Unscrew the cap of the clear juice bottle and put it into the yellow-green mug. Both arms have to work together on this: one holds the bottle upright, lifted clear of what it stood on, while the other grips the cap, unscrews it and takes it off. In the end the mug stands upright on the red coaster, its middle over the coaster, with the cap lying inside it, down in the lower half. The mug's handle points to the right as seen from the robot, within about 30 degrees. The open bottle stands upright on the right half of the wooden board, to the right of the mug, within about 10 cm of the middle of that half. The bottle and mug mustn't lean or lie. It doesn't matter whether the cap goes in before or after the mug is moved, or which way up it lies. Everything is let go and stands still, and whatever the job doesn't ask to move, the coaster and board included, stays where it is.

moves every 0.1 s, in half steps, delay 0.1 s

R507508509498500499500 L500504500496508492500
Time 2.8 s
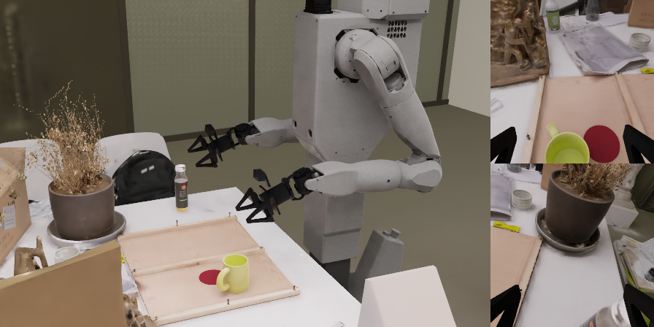C520 R451676754410533470460471587089e598666817 L497680636412536469467503594089e645667694

R518520515496498499500 L501506503494516487500
R531536531492496499500 L502516501487534472488
R546554542490494498500 L501520496483546460488
R550570556489494496500 L501524496478556449485e504478282
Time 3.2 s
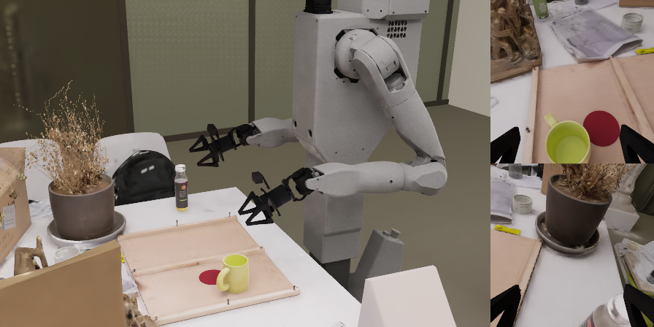C520 R453678758410529467460474588089e601664819 L498683637414546477479509597080e647666685

R550576556489492496500 L503530492472566441492e488460245
R531578556485492499500 L506540496471574432487e470436208
R514584554484492498500 L512548491466582424492e443408175
R499590555482492498500 L516552485461592414486e411376142
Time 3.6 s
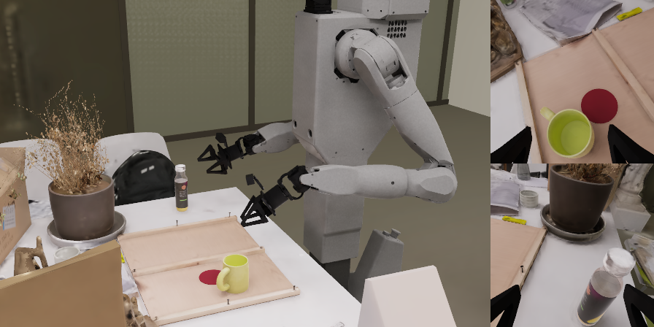C520 R459691769412525459455483588089e608658825 L497687638420560492504518598061e646664662

R487588553479490499500 L520558480456602403491e371344121
R480582550481492500500 L528566470450610392487e333318114
R479576548485494501500 L535570455444616384492e298298123
R482556532489494500500 L544578437440618378491e276294149
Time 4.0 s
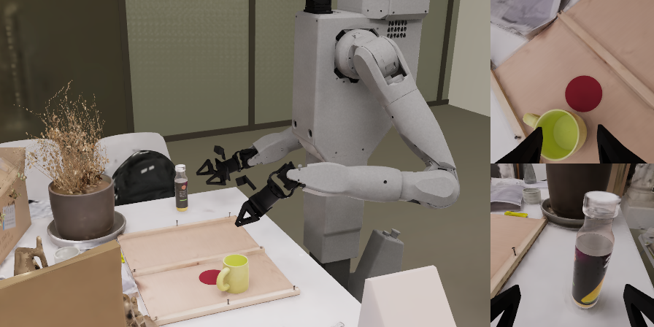C520 R457708780415519451449495586089e603660827 L495690645431572508533522592043e640660640

R486542522494496500500 L556588416433620374500e261296184
R491524512 L565598398429616372500e262308222
R498514506 L575608382427614372500e264322259
R504508499 L579602369429602379500e287336291
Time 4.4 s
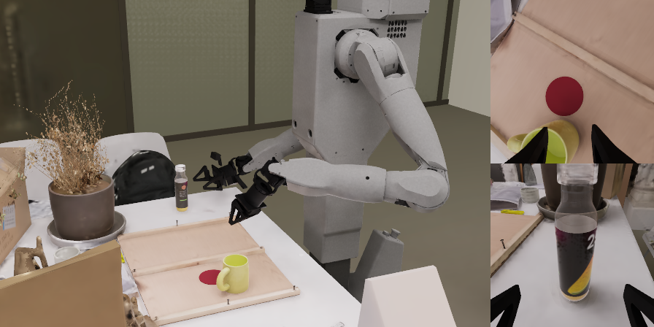C520 R453715784416517449448498585089e598662828 L491694653446582519559521578036e627654622

R505504498 L582594357430592387500e308350320
R505502498 L580582348433578397500e334362342
R506504496 L577568345438566407500e358372363
R505504498 L570554347444554420500e381384382
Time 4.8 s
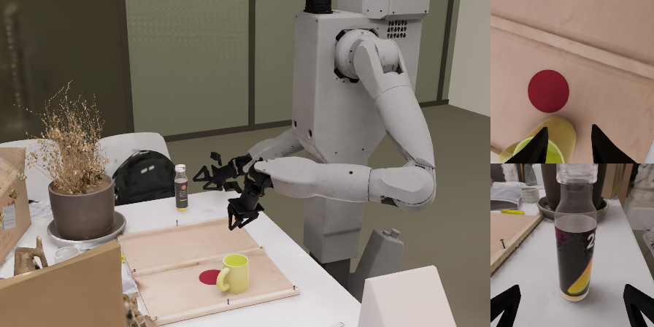C520 R453715784416516448448499585089e598662828 L493701654465592520578516561036e615648611

R503504499 L563538355451542431500e402398401
L553524366457530444500e423412419
L542512385465520455500e442428437
L529502408475512470500e461446454
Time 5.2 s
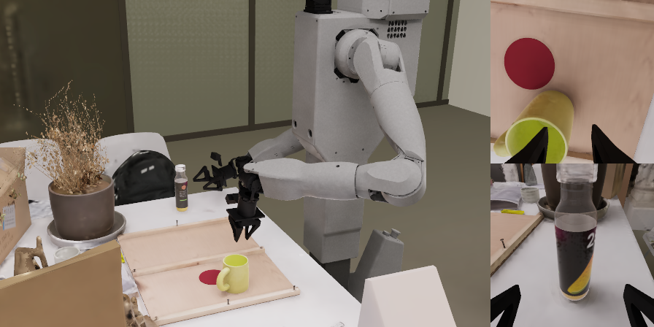C520 R453715784416516448448499585089e598662828 L499707646489599510589505545036e605641602

L512494436485506484500e479464471
L496488469494502498500
L498492495
L507500505
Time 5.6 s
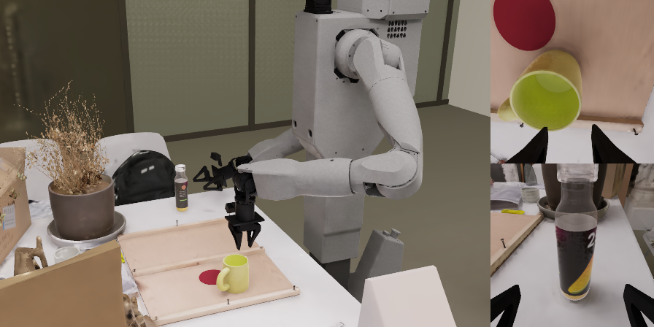C520 R453715784416516448447499585089e598662828 L500706634498600500591502541036e601635597

L509500505
L507498505
L503498503
hold
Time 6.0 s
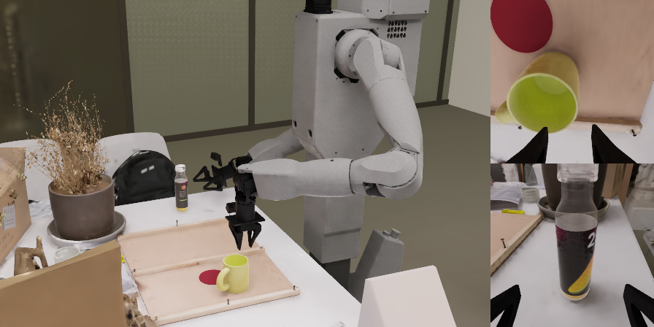C520 R453715784416516448447499585089e597662828 L500706635499600501591501541036e601635597

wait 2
R489504496 L502508501
R478508490 L504516501
R455512477 L508534501
R436512471 L510550502
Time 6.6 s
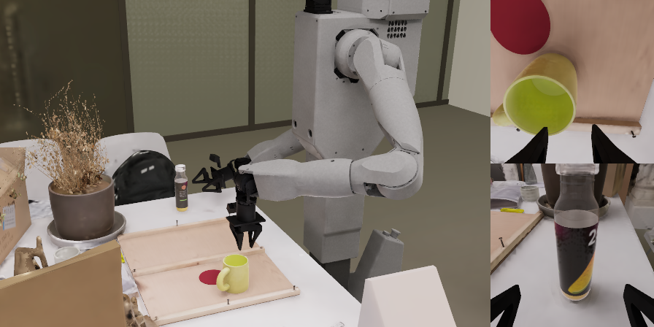C520 R451717783416517448447499585089e595663827 L501708635498600501592501540036e601636598

R428512465499500502491 L509556503499498497491e511536529
R429508466499502502491 L509554505501498496491e510538531
R444506473502502501485 L505546508503500499491
R457502478502500501490 L505536504
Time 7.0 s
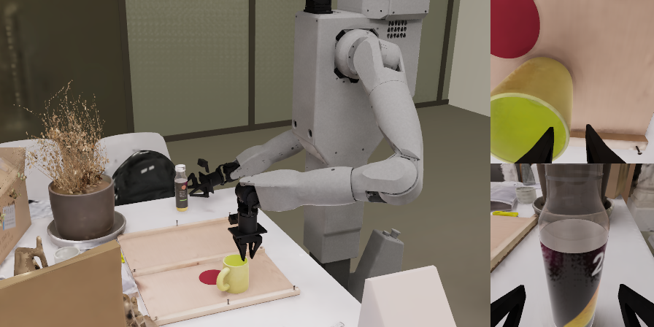C520 R439719776416516448447499585078e584668822 L503718636500600501591500540025e603641602

R475502487500500500493 L500518500
R487502495 L501510498
R496504499500502500460 L499504497498498499478e503510510
R498502499500500500460 L499502497498498499478e503510510
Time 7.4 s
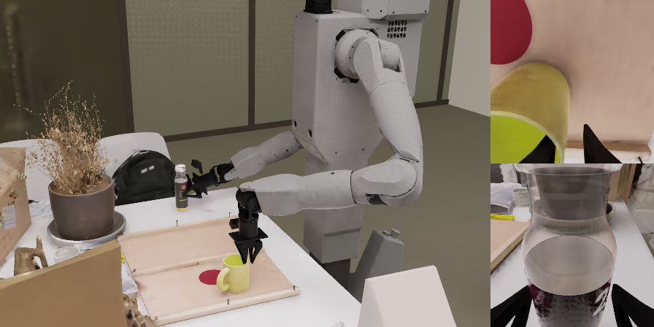C520 R434719774416516448447499585061e580670820 L503721636499600501592500540016e603642603

R500502500500500500460 L501504503501500498492
R502502501501500498460
R502502501501500498460
R500502500500500500460
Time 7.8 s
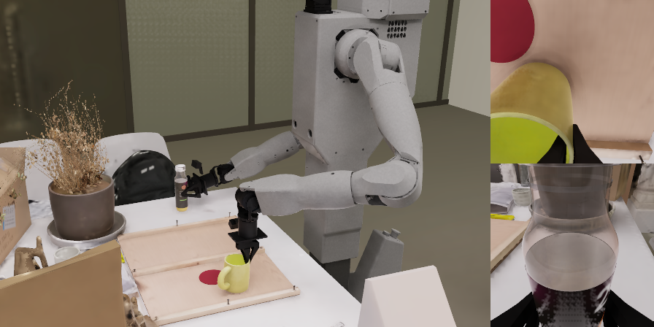C520 R435720774416516448447499585049e580670820 L503721635500600501591500541005e604643604

hold
hold
hold
hold
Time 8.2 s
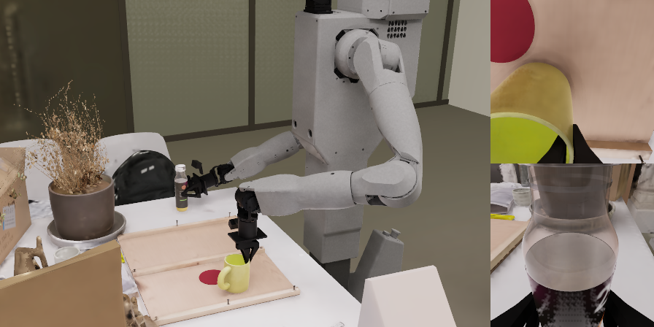C520 R435720774416515448447499585049e580670820 L503721635500600501591500541005e603643604

R500490500 L500490500
R500480500 L500480500
R500456500 L498462499500506500496
R501432498 L496448501500510500496
R504432482501494504490 L476452496499538504496e484486486
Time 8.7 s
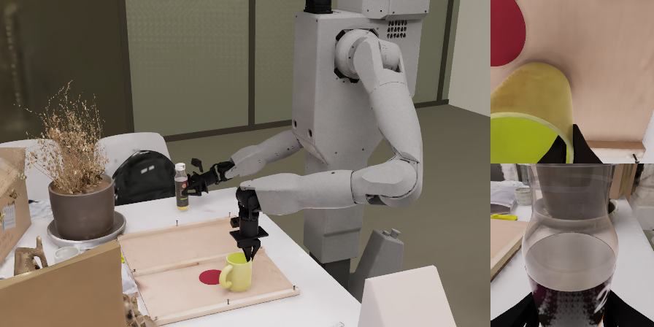C520 R435716773417518448447500585049e581669821 L505719638503600502592497538005e603642604

R509444465501488503490 L454462487497562508496e471486487
R521468429499476502490 L450476492499576504496
R530480398499468504490 L449482494499582502496
R532490388499464502490 L446486495499586502496
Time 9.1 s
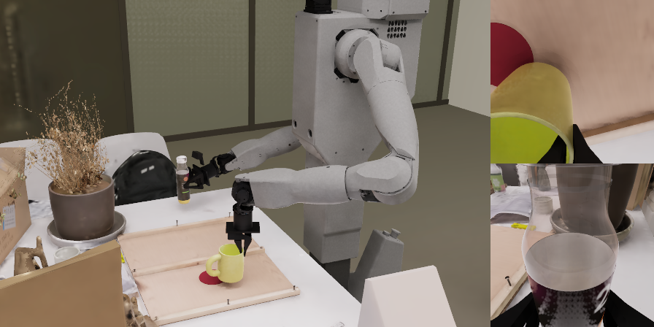C520 R439708763423518439438500578049e581668823 L498715637502600502600498493005e598640601

R527486391499466504490 L443484494499586502496
R521484395501466504490 L439482493499586504496
R523486396501466504490 L439482493500586506496
R524488392499464504490 L442484496501588504496
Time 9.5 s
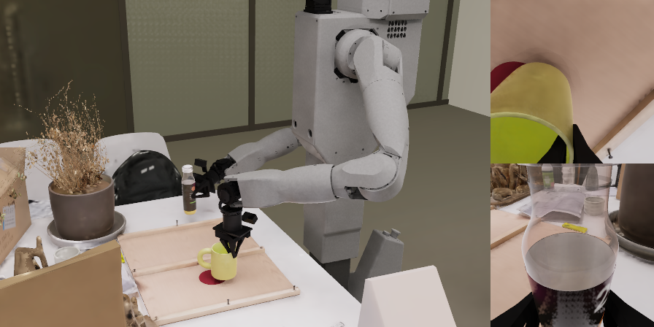C520 R447709740441518421420500560049e576669823 L490716637503600501576498436005e589637600

R522488391499466504490 L444484495499588504496
R522486393499468504490 L446484495499582504496
R522484393499468504490 L448484496499572504496
R518488404497474503490 L459488496499554502496
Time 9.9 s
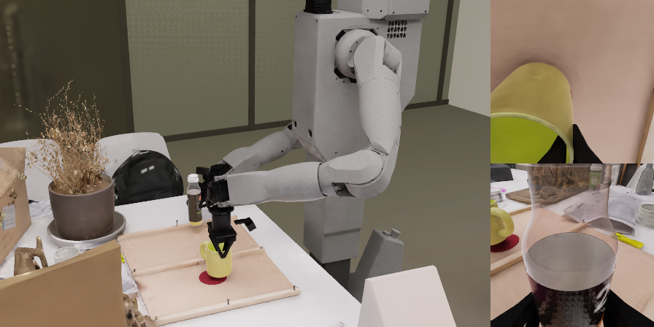C520 R455709718463519409407500538049e567671819 L482716637503600500526500403005e580634600

R511488417497480503490 L461486490497544503496e415386454
R509490435497490503490 L462484488499542504496e410376455
R506490449 L456480480498544506496e406370460
R503492469 L460478475496540505496e417382466
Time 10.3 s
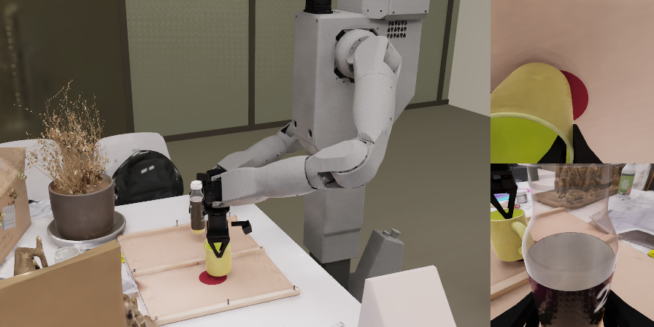C520 R458709703474518405404499526049e560673813 L479717641503600501505501400005e571626596

R502496482 L466480471497534503496e431398473
R498494493 L473478475497526503496e446418478
R494492498 L475476476497518503496e463440484
R494490498 L475476482497510503496e476460491
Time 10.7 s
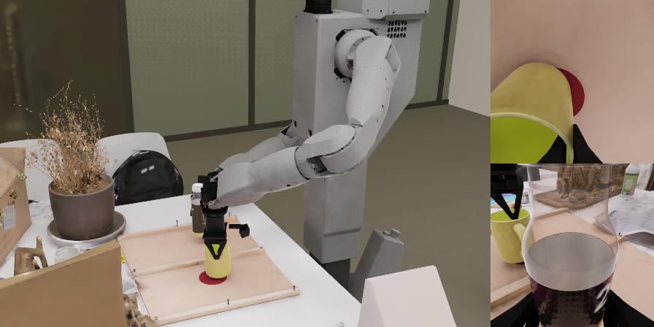C520 R460710700474518405403500526049e561674811 L478718639503600500492500400005e564616593

R494490498 L474476490
R494490498 L483484500
R496490499 L495492502
R496492499 L497494501
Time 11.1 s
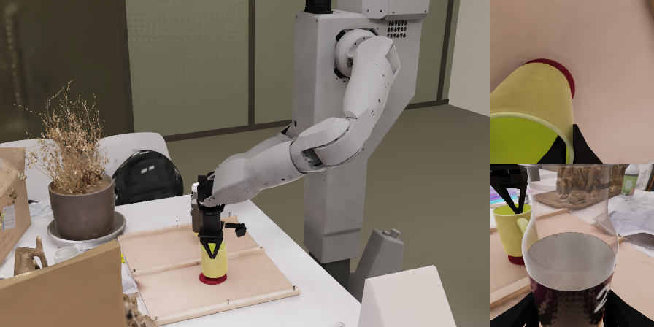C520 R460709699474518405403499526049e560674811 L475716636502600498489499401005e561612592

R498496499 L496494501
L496492501
L496494501
L496494501
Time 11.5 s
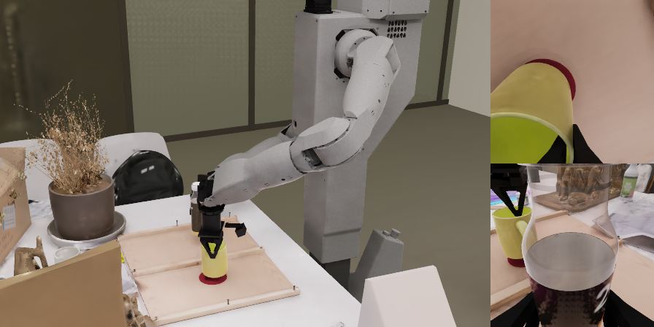C520 R459709699474517405403499526049e560674811 L475715637502600498489499401005e561612592

L498496499
L500498500
hold
hold
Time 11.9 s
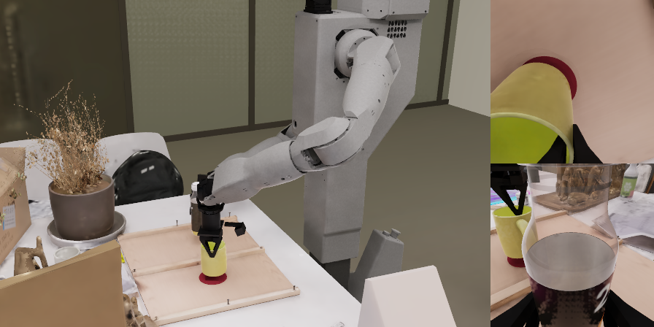C520 R459709699474517405403499526049e560674811 L474715637502600499489499401005e561612593

hold
L496506499
L496514499
L494524498
L496534499
L501532503
L505526504e503522510
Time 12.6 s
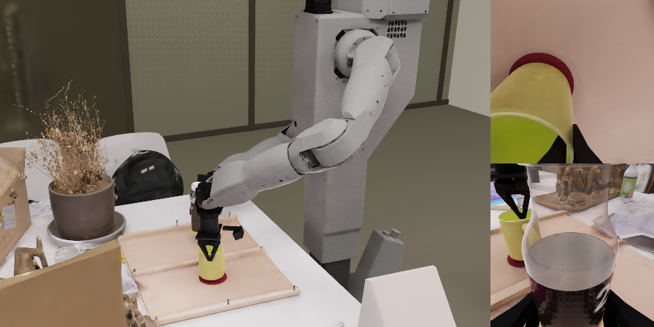C520 R459709699474517405403499526049e560674811 L473718636501600498489498401005e560613594

L504516501e506518506
L504512501
L506510500501500498518
L506510500501500498518
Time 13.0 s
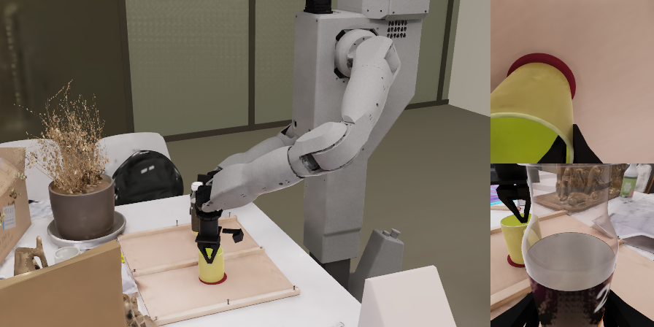C520 R459709699474517405403499526049e560674811 L472720637501600499489499401006e560616595

L507508498501500498514
L508508496
L505506498
L503504497
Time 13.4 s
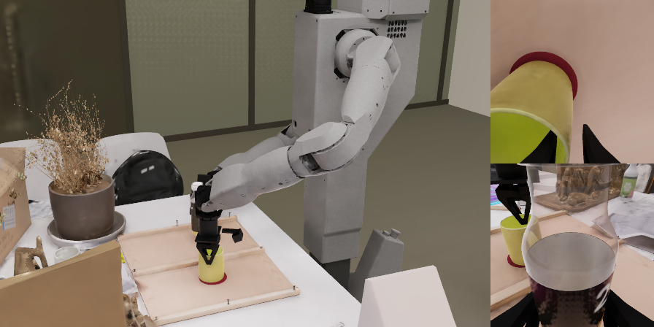C520 R459709699474517405403499526049e560674811 L472720637501600500489500401021e560616595

L503504499
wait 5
L500486500
L500470500
L495436513
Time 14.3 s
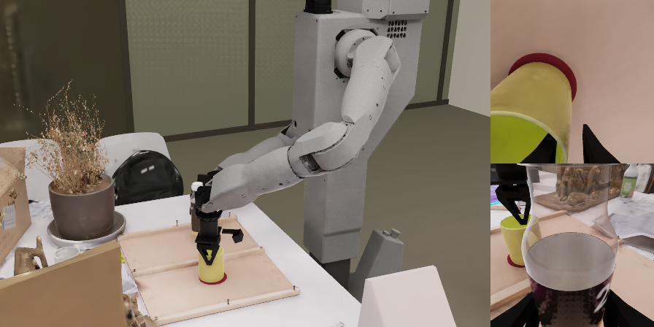C520 R459709699474517405403499526049e560674811 L473720637501600500489500401021e560615594

L488406521
L474388548499502504509
L468384571498502506509
L472388590501504504511
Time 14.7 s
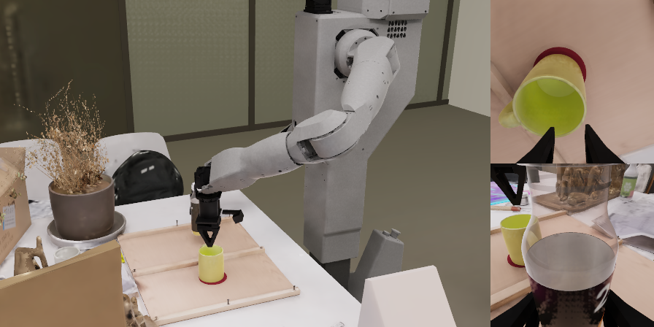C520 R459709699474517405403499526049e560674811 L472704642502600499490499400027e557607592

L474390606503506503507e457480514
L474394601501504503510e452484521
L478400603501504503507
L484424603500504500510
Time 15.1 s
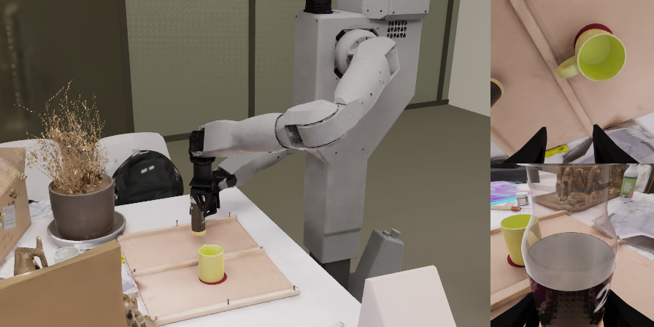C520 R459709699474517405403499526049e560674811 L467683661501600500489500401040e549602595

L475434604499504502507
L472462611499504502510e432516554
L475488621499504502507e433538567
L487512617503504499508
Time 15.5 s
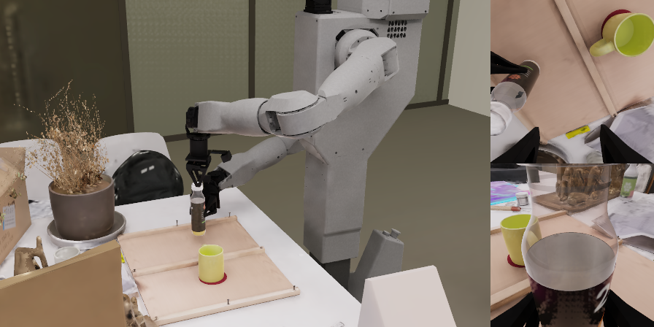C520 R459709699474517405403499526049e560674811 L462670681499600498488498401052e536599602

L496522599501504496505
L492508569
L487502546e476522536
L491498524e488518521
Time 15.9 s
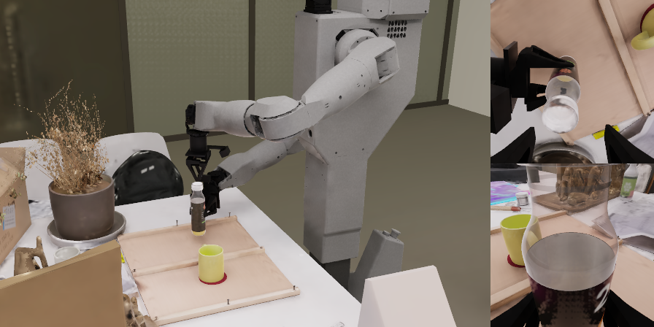C520 R459709699474517405403499526049e560674811 L461674699501600500485500401057e527604613

L496500516
L504506506
L504504501
hold
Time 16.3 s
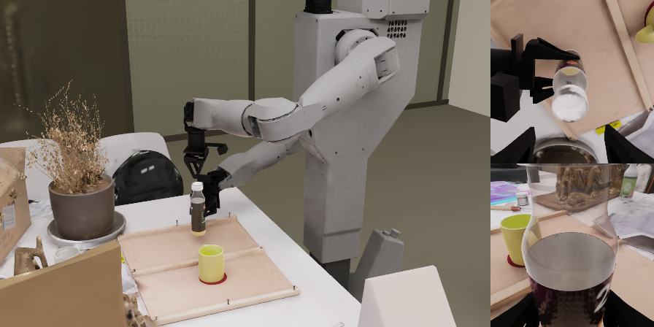C520 R459709699474517405403499526049e560674811 L459673702500600500486500401057e525606616

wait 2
L502514501
L500528500
L502544501500500500493
L504552501501500498493
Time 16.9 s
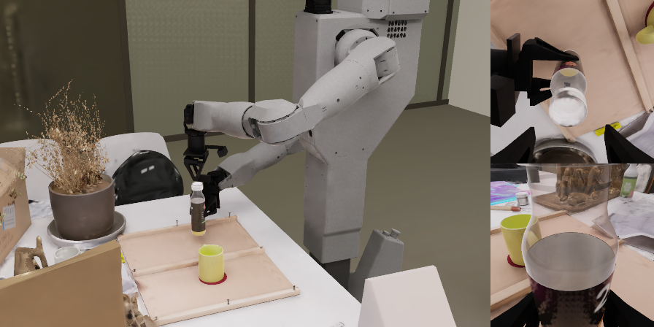C520 R459709699474517405403499526049e560674811 L459676701500600499486499401056e526608616

L503540503501502498493
L501522503
L499506502500500500460
L499500502500500500460e503510503
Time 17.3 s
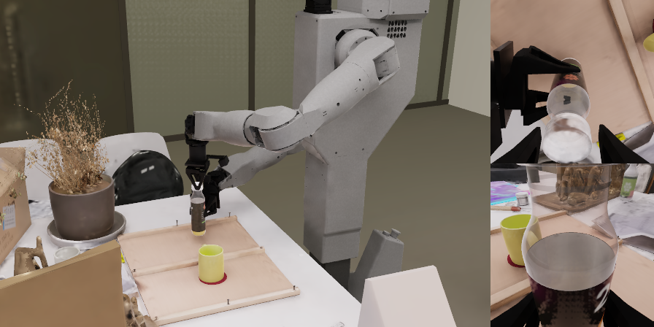C520 R459709699474517405403499526049e560674811 L460684701502600500486500401043e527612617

L497498501499500502463e503510503
L494496500499500502463
L496498499499500502463
L498498499500478500490
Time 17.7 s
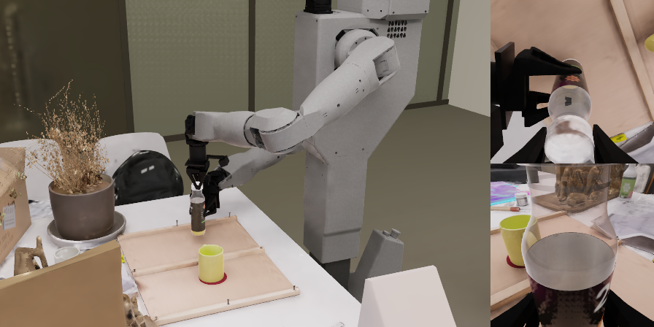C520 R459708699474517405404499527049e560674811 L460684702501600500486500401038e527613617

L498500499500458500490
L496498499499432502490
L494498498499416502490
L497498497497410501490
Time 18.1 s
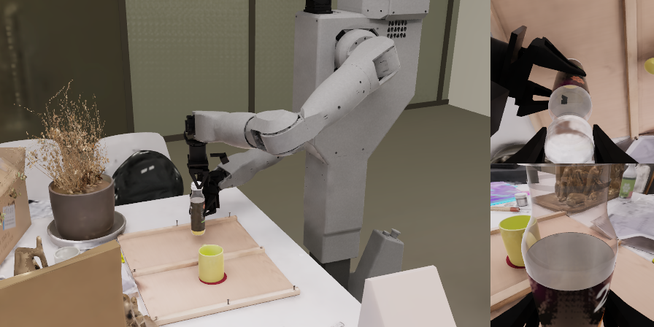C520 R459708699474517405404499527049e560674811 L460683702501600501522500402038e528615618

L501502496498410499490
L501502496498410499490
L501500498500408500490
L501500496500410500490
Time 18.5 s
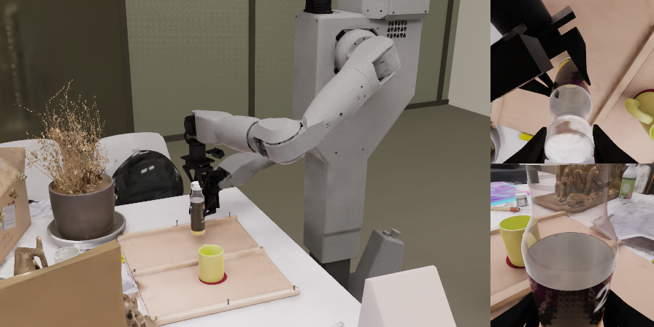C520 R459708699474517405404499526049e560674811 L460683702501600501575500434038e530621620

L502498494500410500490
L502498494498418499490e503502499
L502498494499426497490e501498498
L498486493498456499490
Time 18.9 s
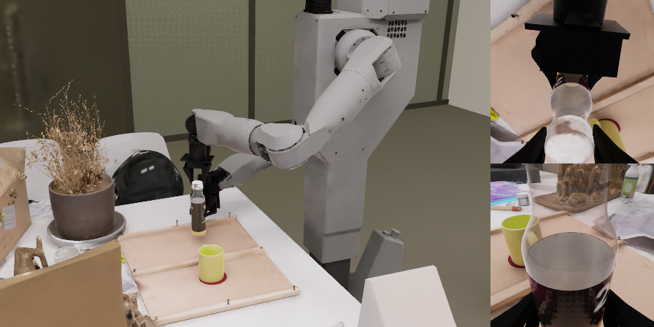C520 R460708699475517405403499525049e560674811 L460682702500600502599500488038e532624621

R492498504 L499480496500480500490
R495498502 L499484496500494500490
R497498503 L500488494
L501494492
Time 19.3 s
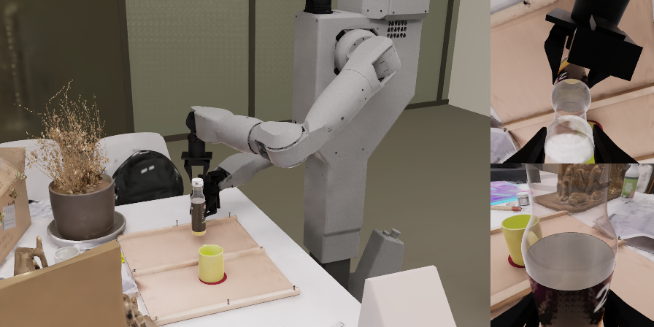C520 R460709699474517405403499526049e560674811 L460680702500600502600500503038e531623621

L500498494e498488493
R503500497 L501500496e498490495
R506500496 L501500496
R504498495 L499500496
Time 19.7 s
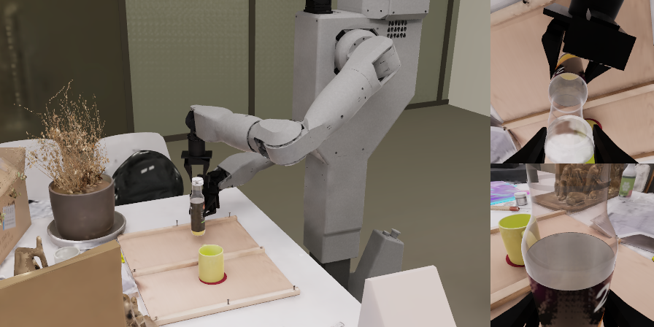C520 R459709700473517405404499527049e560674811 L460679702500600501600500503038e531622620

hold
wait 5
L501492498
L501486496
R500502500 L509482469500504500490
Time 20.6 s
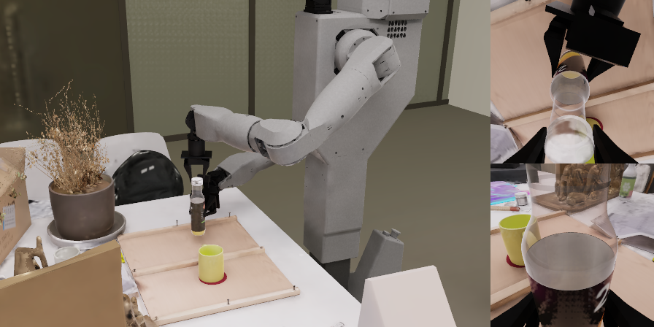C520 R459708699474517405404499527049e560674811 L460679701500600501600500503038e531621619

R500506500 L513480445500506500490
R501518503 L522492404500508500490
R501528503 L527504380499510502490e567470420
R503536499 L530530375498510499490e576478425
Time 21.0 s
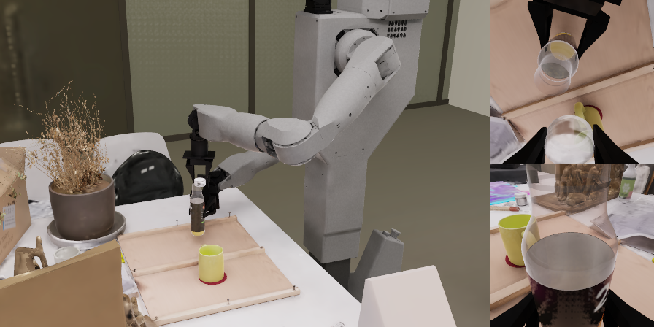C520 R459709700473517405404499527049e560674811 L463676690500600502600500497038e538619611

R503542497 L531546379496510499490
R501536496 L526560392498510499490
R501530498 L531574403501510498490
R501518498 L534580406501508498490
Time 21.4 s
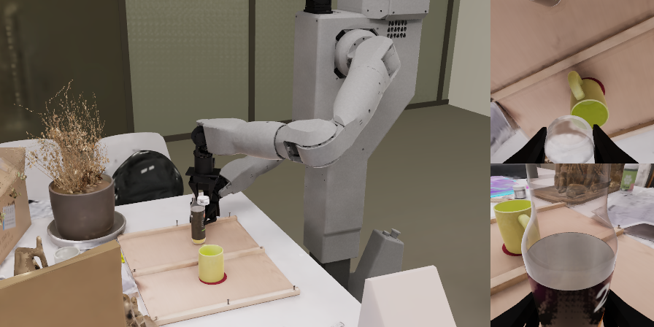C520 R459717700474517405404499527049e559674809 L468684667499600501599501488038e552616599

R501514498 L532580405499508497490
R503510499 L527572420
R503508499 L518566438498502499490
R503506499 L512554462
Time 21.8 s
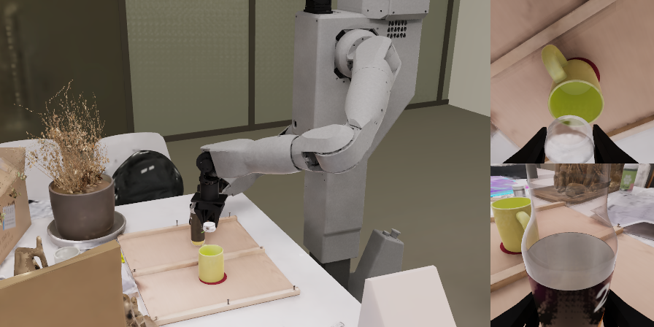C520 R459718700473516405404499527049e559674808 L473699650500600501599500483038e562618595

R503506499 L508546477
R503506499 L504528489
R503506499 L503516492
R503506499 L501506498
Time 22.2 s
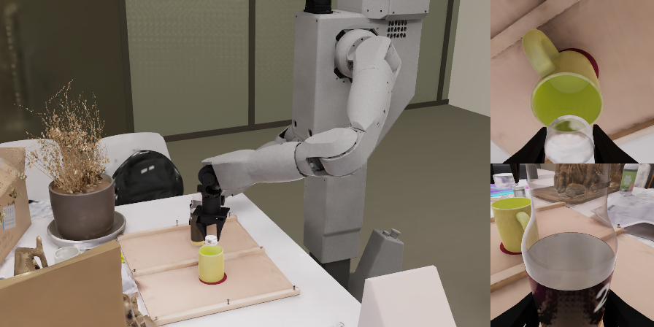C520 R458718700473516405404498527049e559674808 L475706646500600500599500483038e565619595

R503504499
R502504501
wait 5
R502502501500500500514 L497510501
L497520503
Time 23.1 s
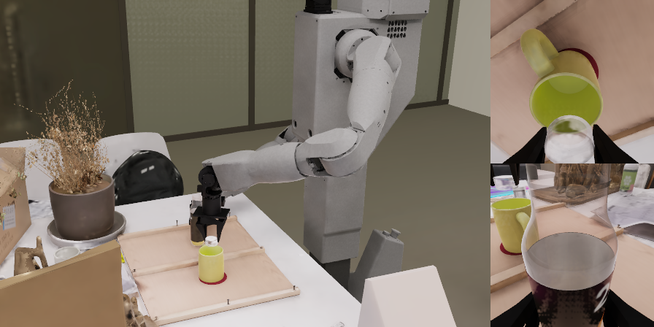C520 R458718699473516405404499527049e559674808 L475707645500600500599500483038e565620595

R500500500500500500506 L496538505
R498496499 L499550508
R497494501 L502556507
R498496499 L504552506
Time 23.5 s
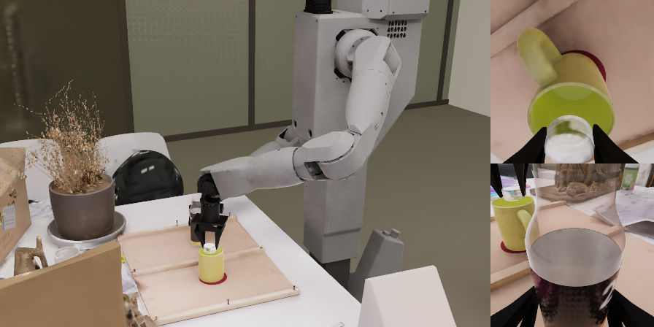C520 R459719699474517405404499526056e559674807 L473714646500600500599501483038e564623597

R498498499500500500508 L503538503
R498498499500500500508 L501526503
R497498501500500500509 L499514502
R499500502500500500505 L499508502
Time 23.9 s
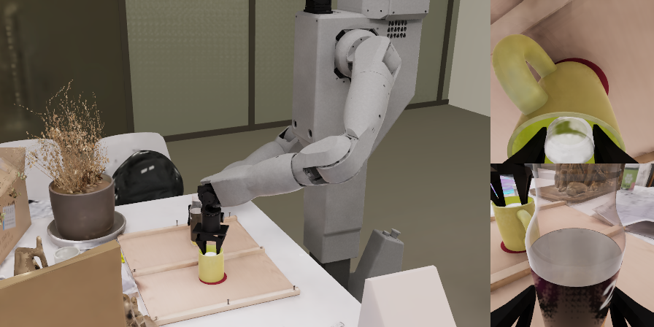C520 R459719699474517405404499526064e559674807 L474721646500600500599500483038e563626599

R500500500500500500507 L499502504502500501514
R500500500500500500505 L499502502502500501505
hold
hold
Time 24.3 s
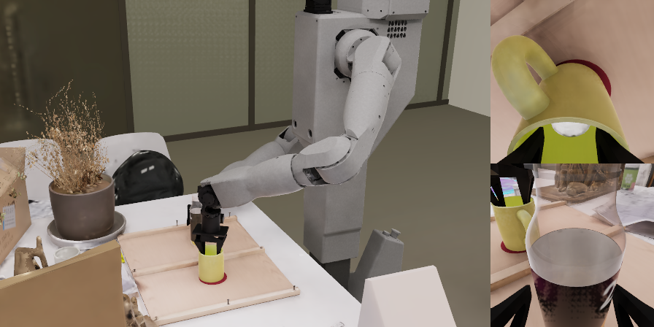C520 R459719699474517405404499526070e559674807 L474722646499600501598501483043e563626599

hold
hold
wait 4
R503498510 L500488500
R507496517 L500476500
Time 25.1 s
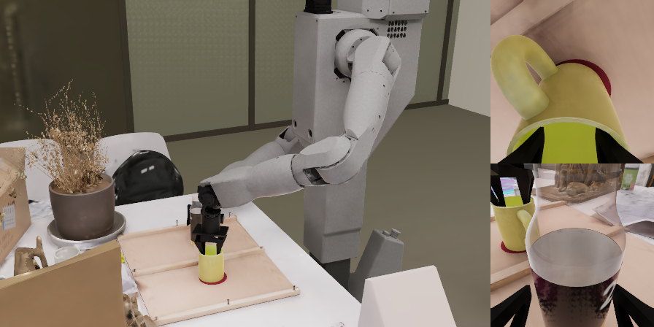C520 R459719699474516405404499526070e559674808 L474722646499600501598501483042e563626599

R510490538500500500506 L500444500
R515492559502500501506 L500416500
R518486579503500499506 L492396497499500502510
R522478587 L489394494499500502510
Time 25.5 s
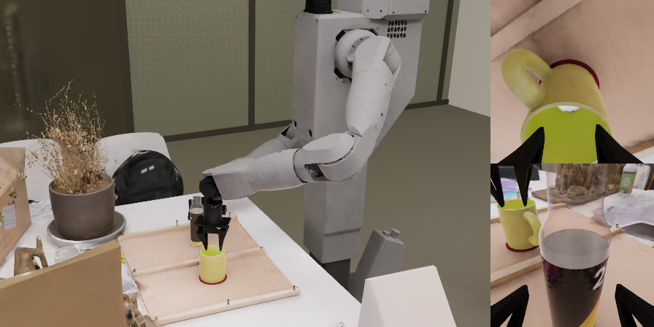C520 R461716706474516405404499526076e562673813 L475712647501600501598499482044e564623597

R522474580 L493426495499500502509
R525478573 L495456496
R520486545 L496480499
R513494524 L502496501
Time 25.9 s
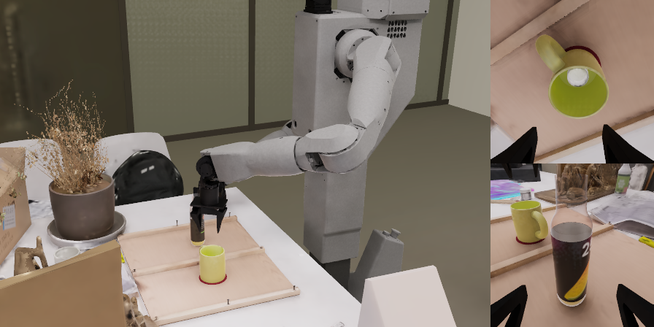C520 R464711721474516405404499526078e567669824 L473698646499600501598501482054e564617594

R505500508
hold
hold
hold
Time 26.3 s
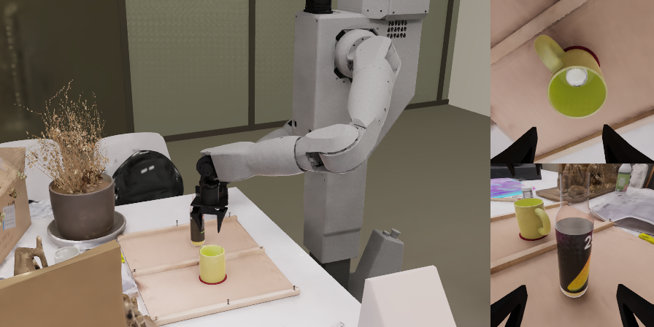C520 R465711723474517405404499526078e569668827 L473698646500600501598501482054e564617593

hold
hold
hold
hold
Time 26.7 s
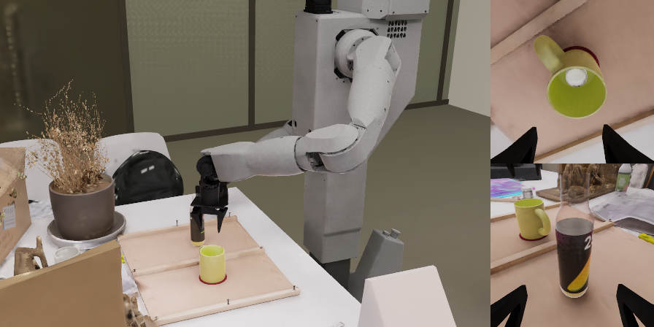C520 R465711723474517405404499526078e569668827 L473698646500600501598500482054e564617593

hold
hold
hold
hold
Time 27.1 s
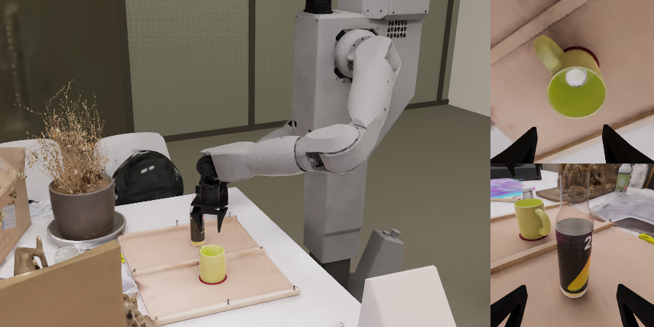C520 R465711723474517405404499526078e569668827 L473698646500600501598500482054e564617593

hold
hold
hold
hold
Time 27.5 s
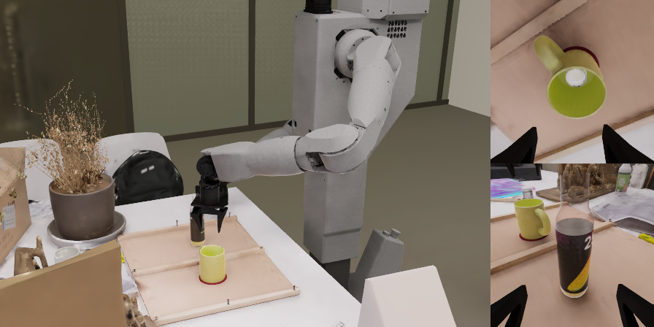C520 R465711723474517405404499526078e569668827 L473698646500600501598500482054e564617593

done
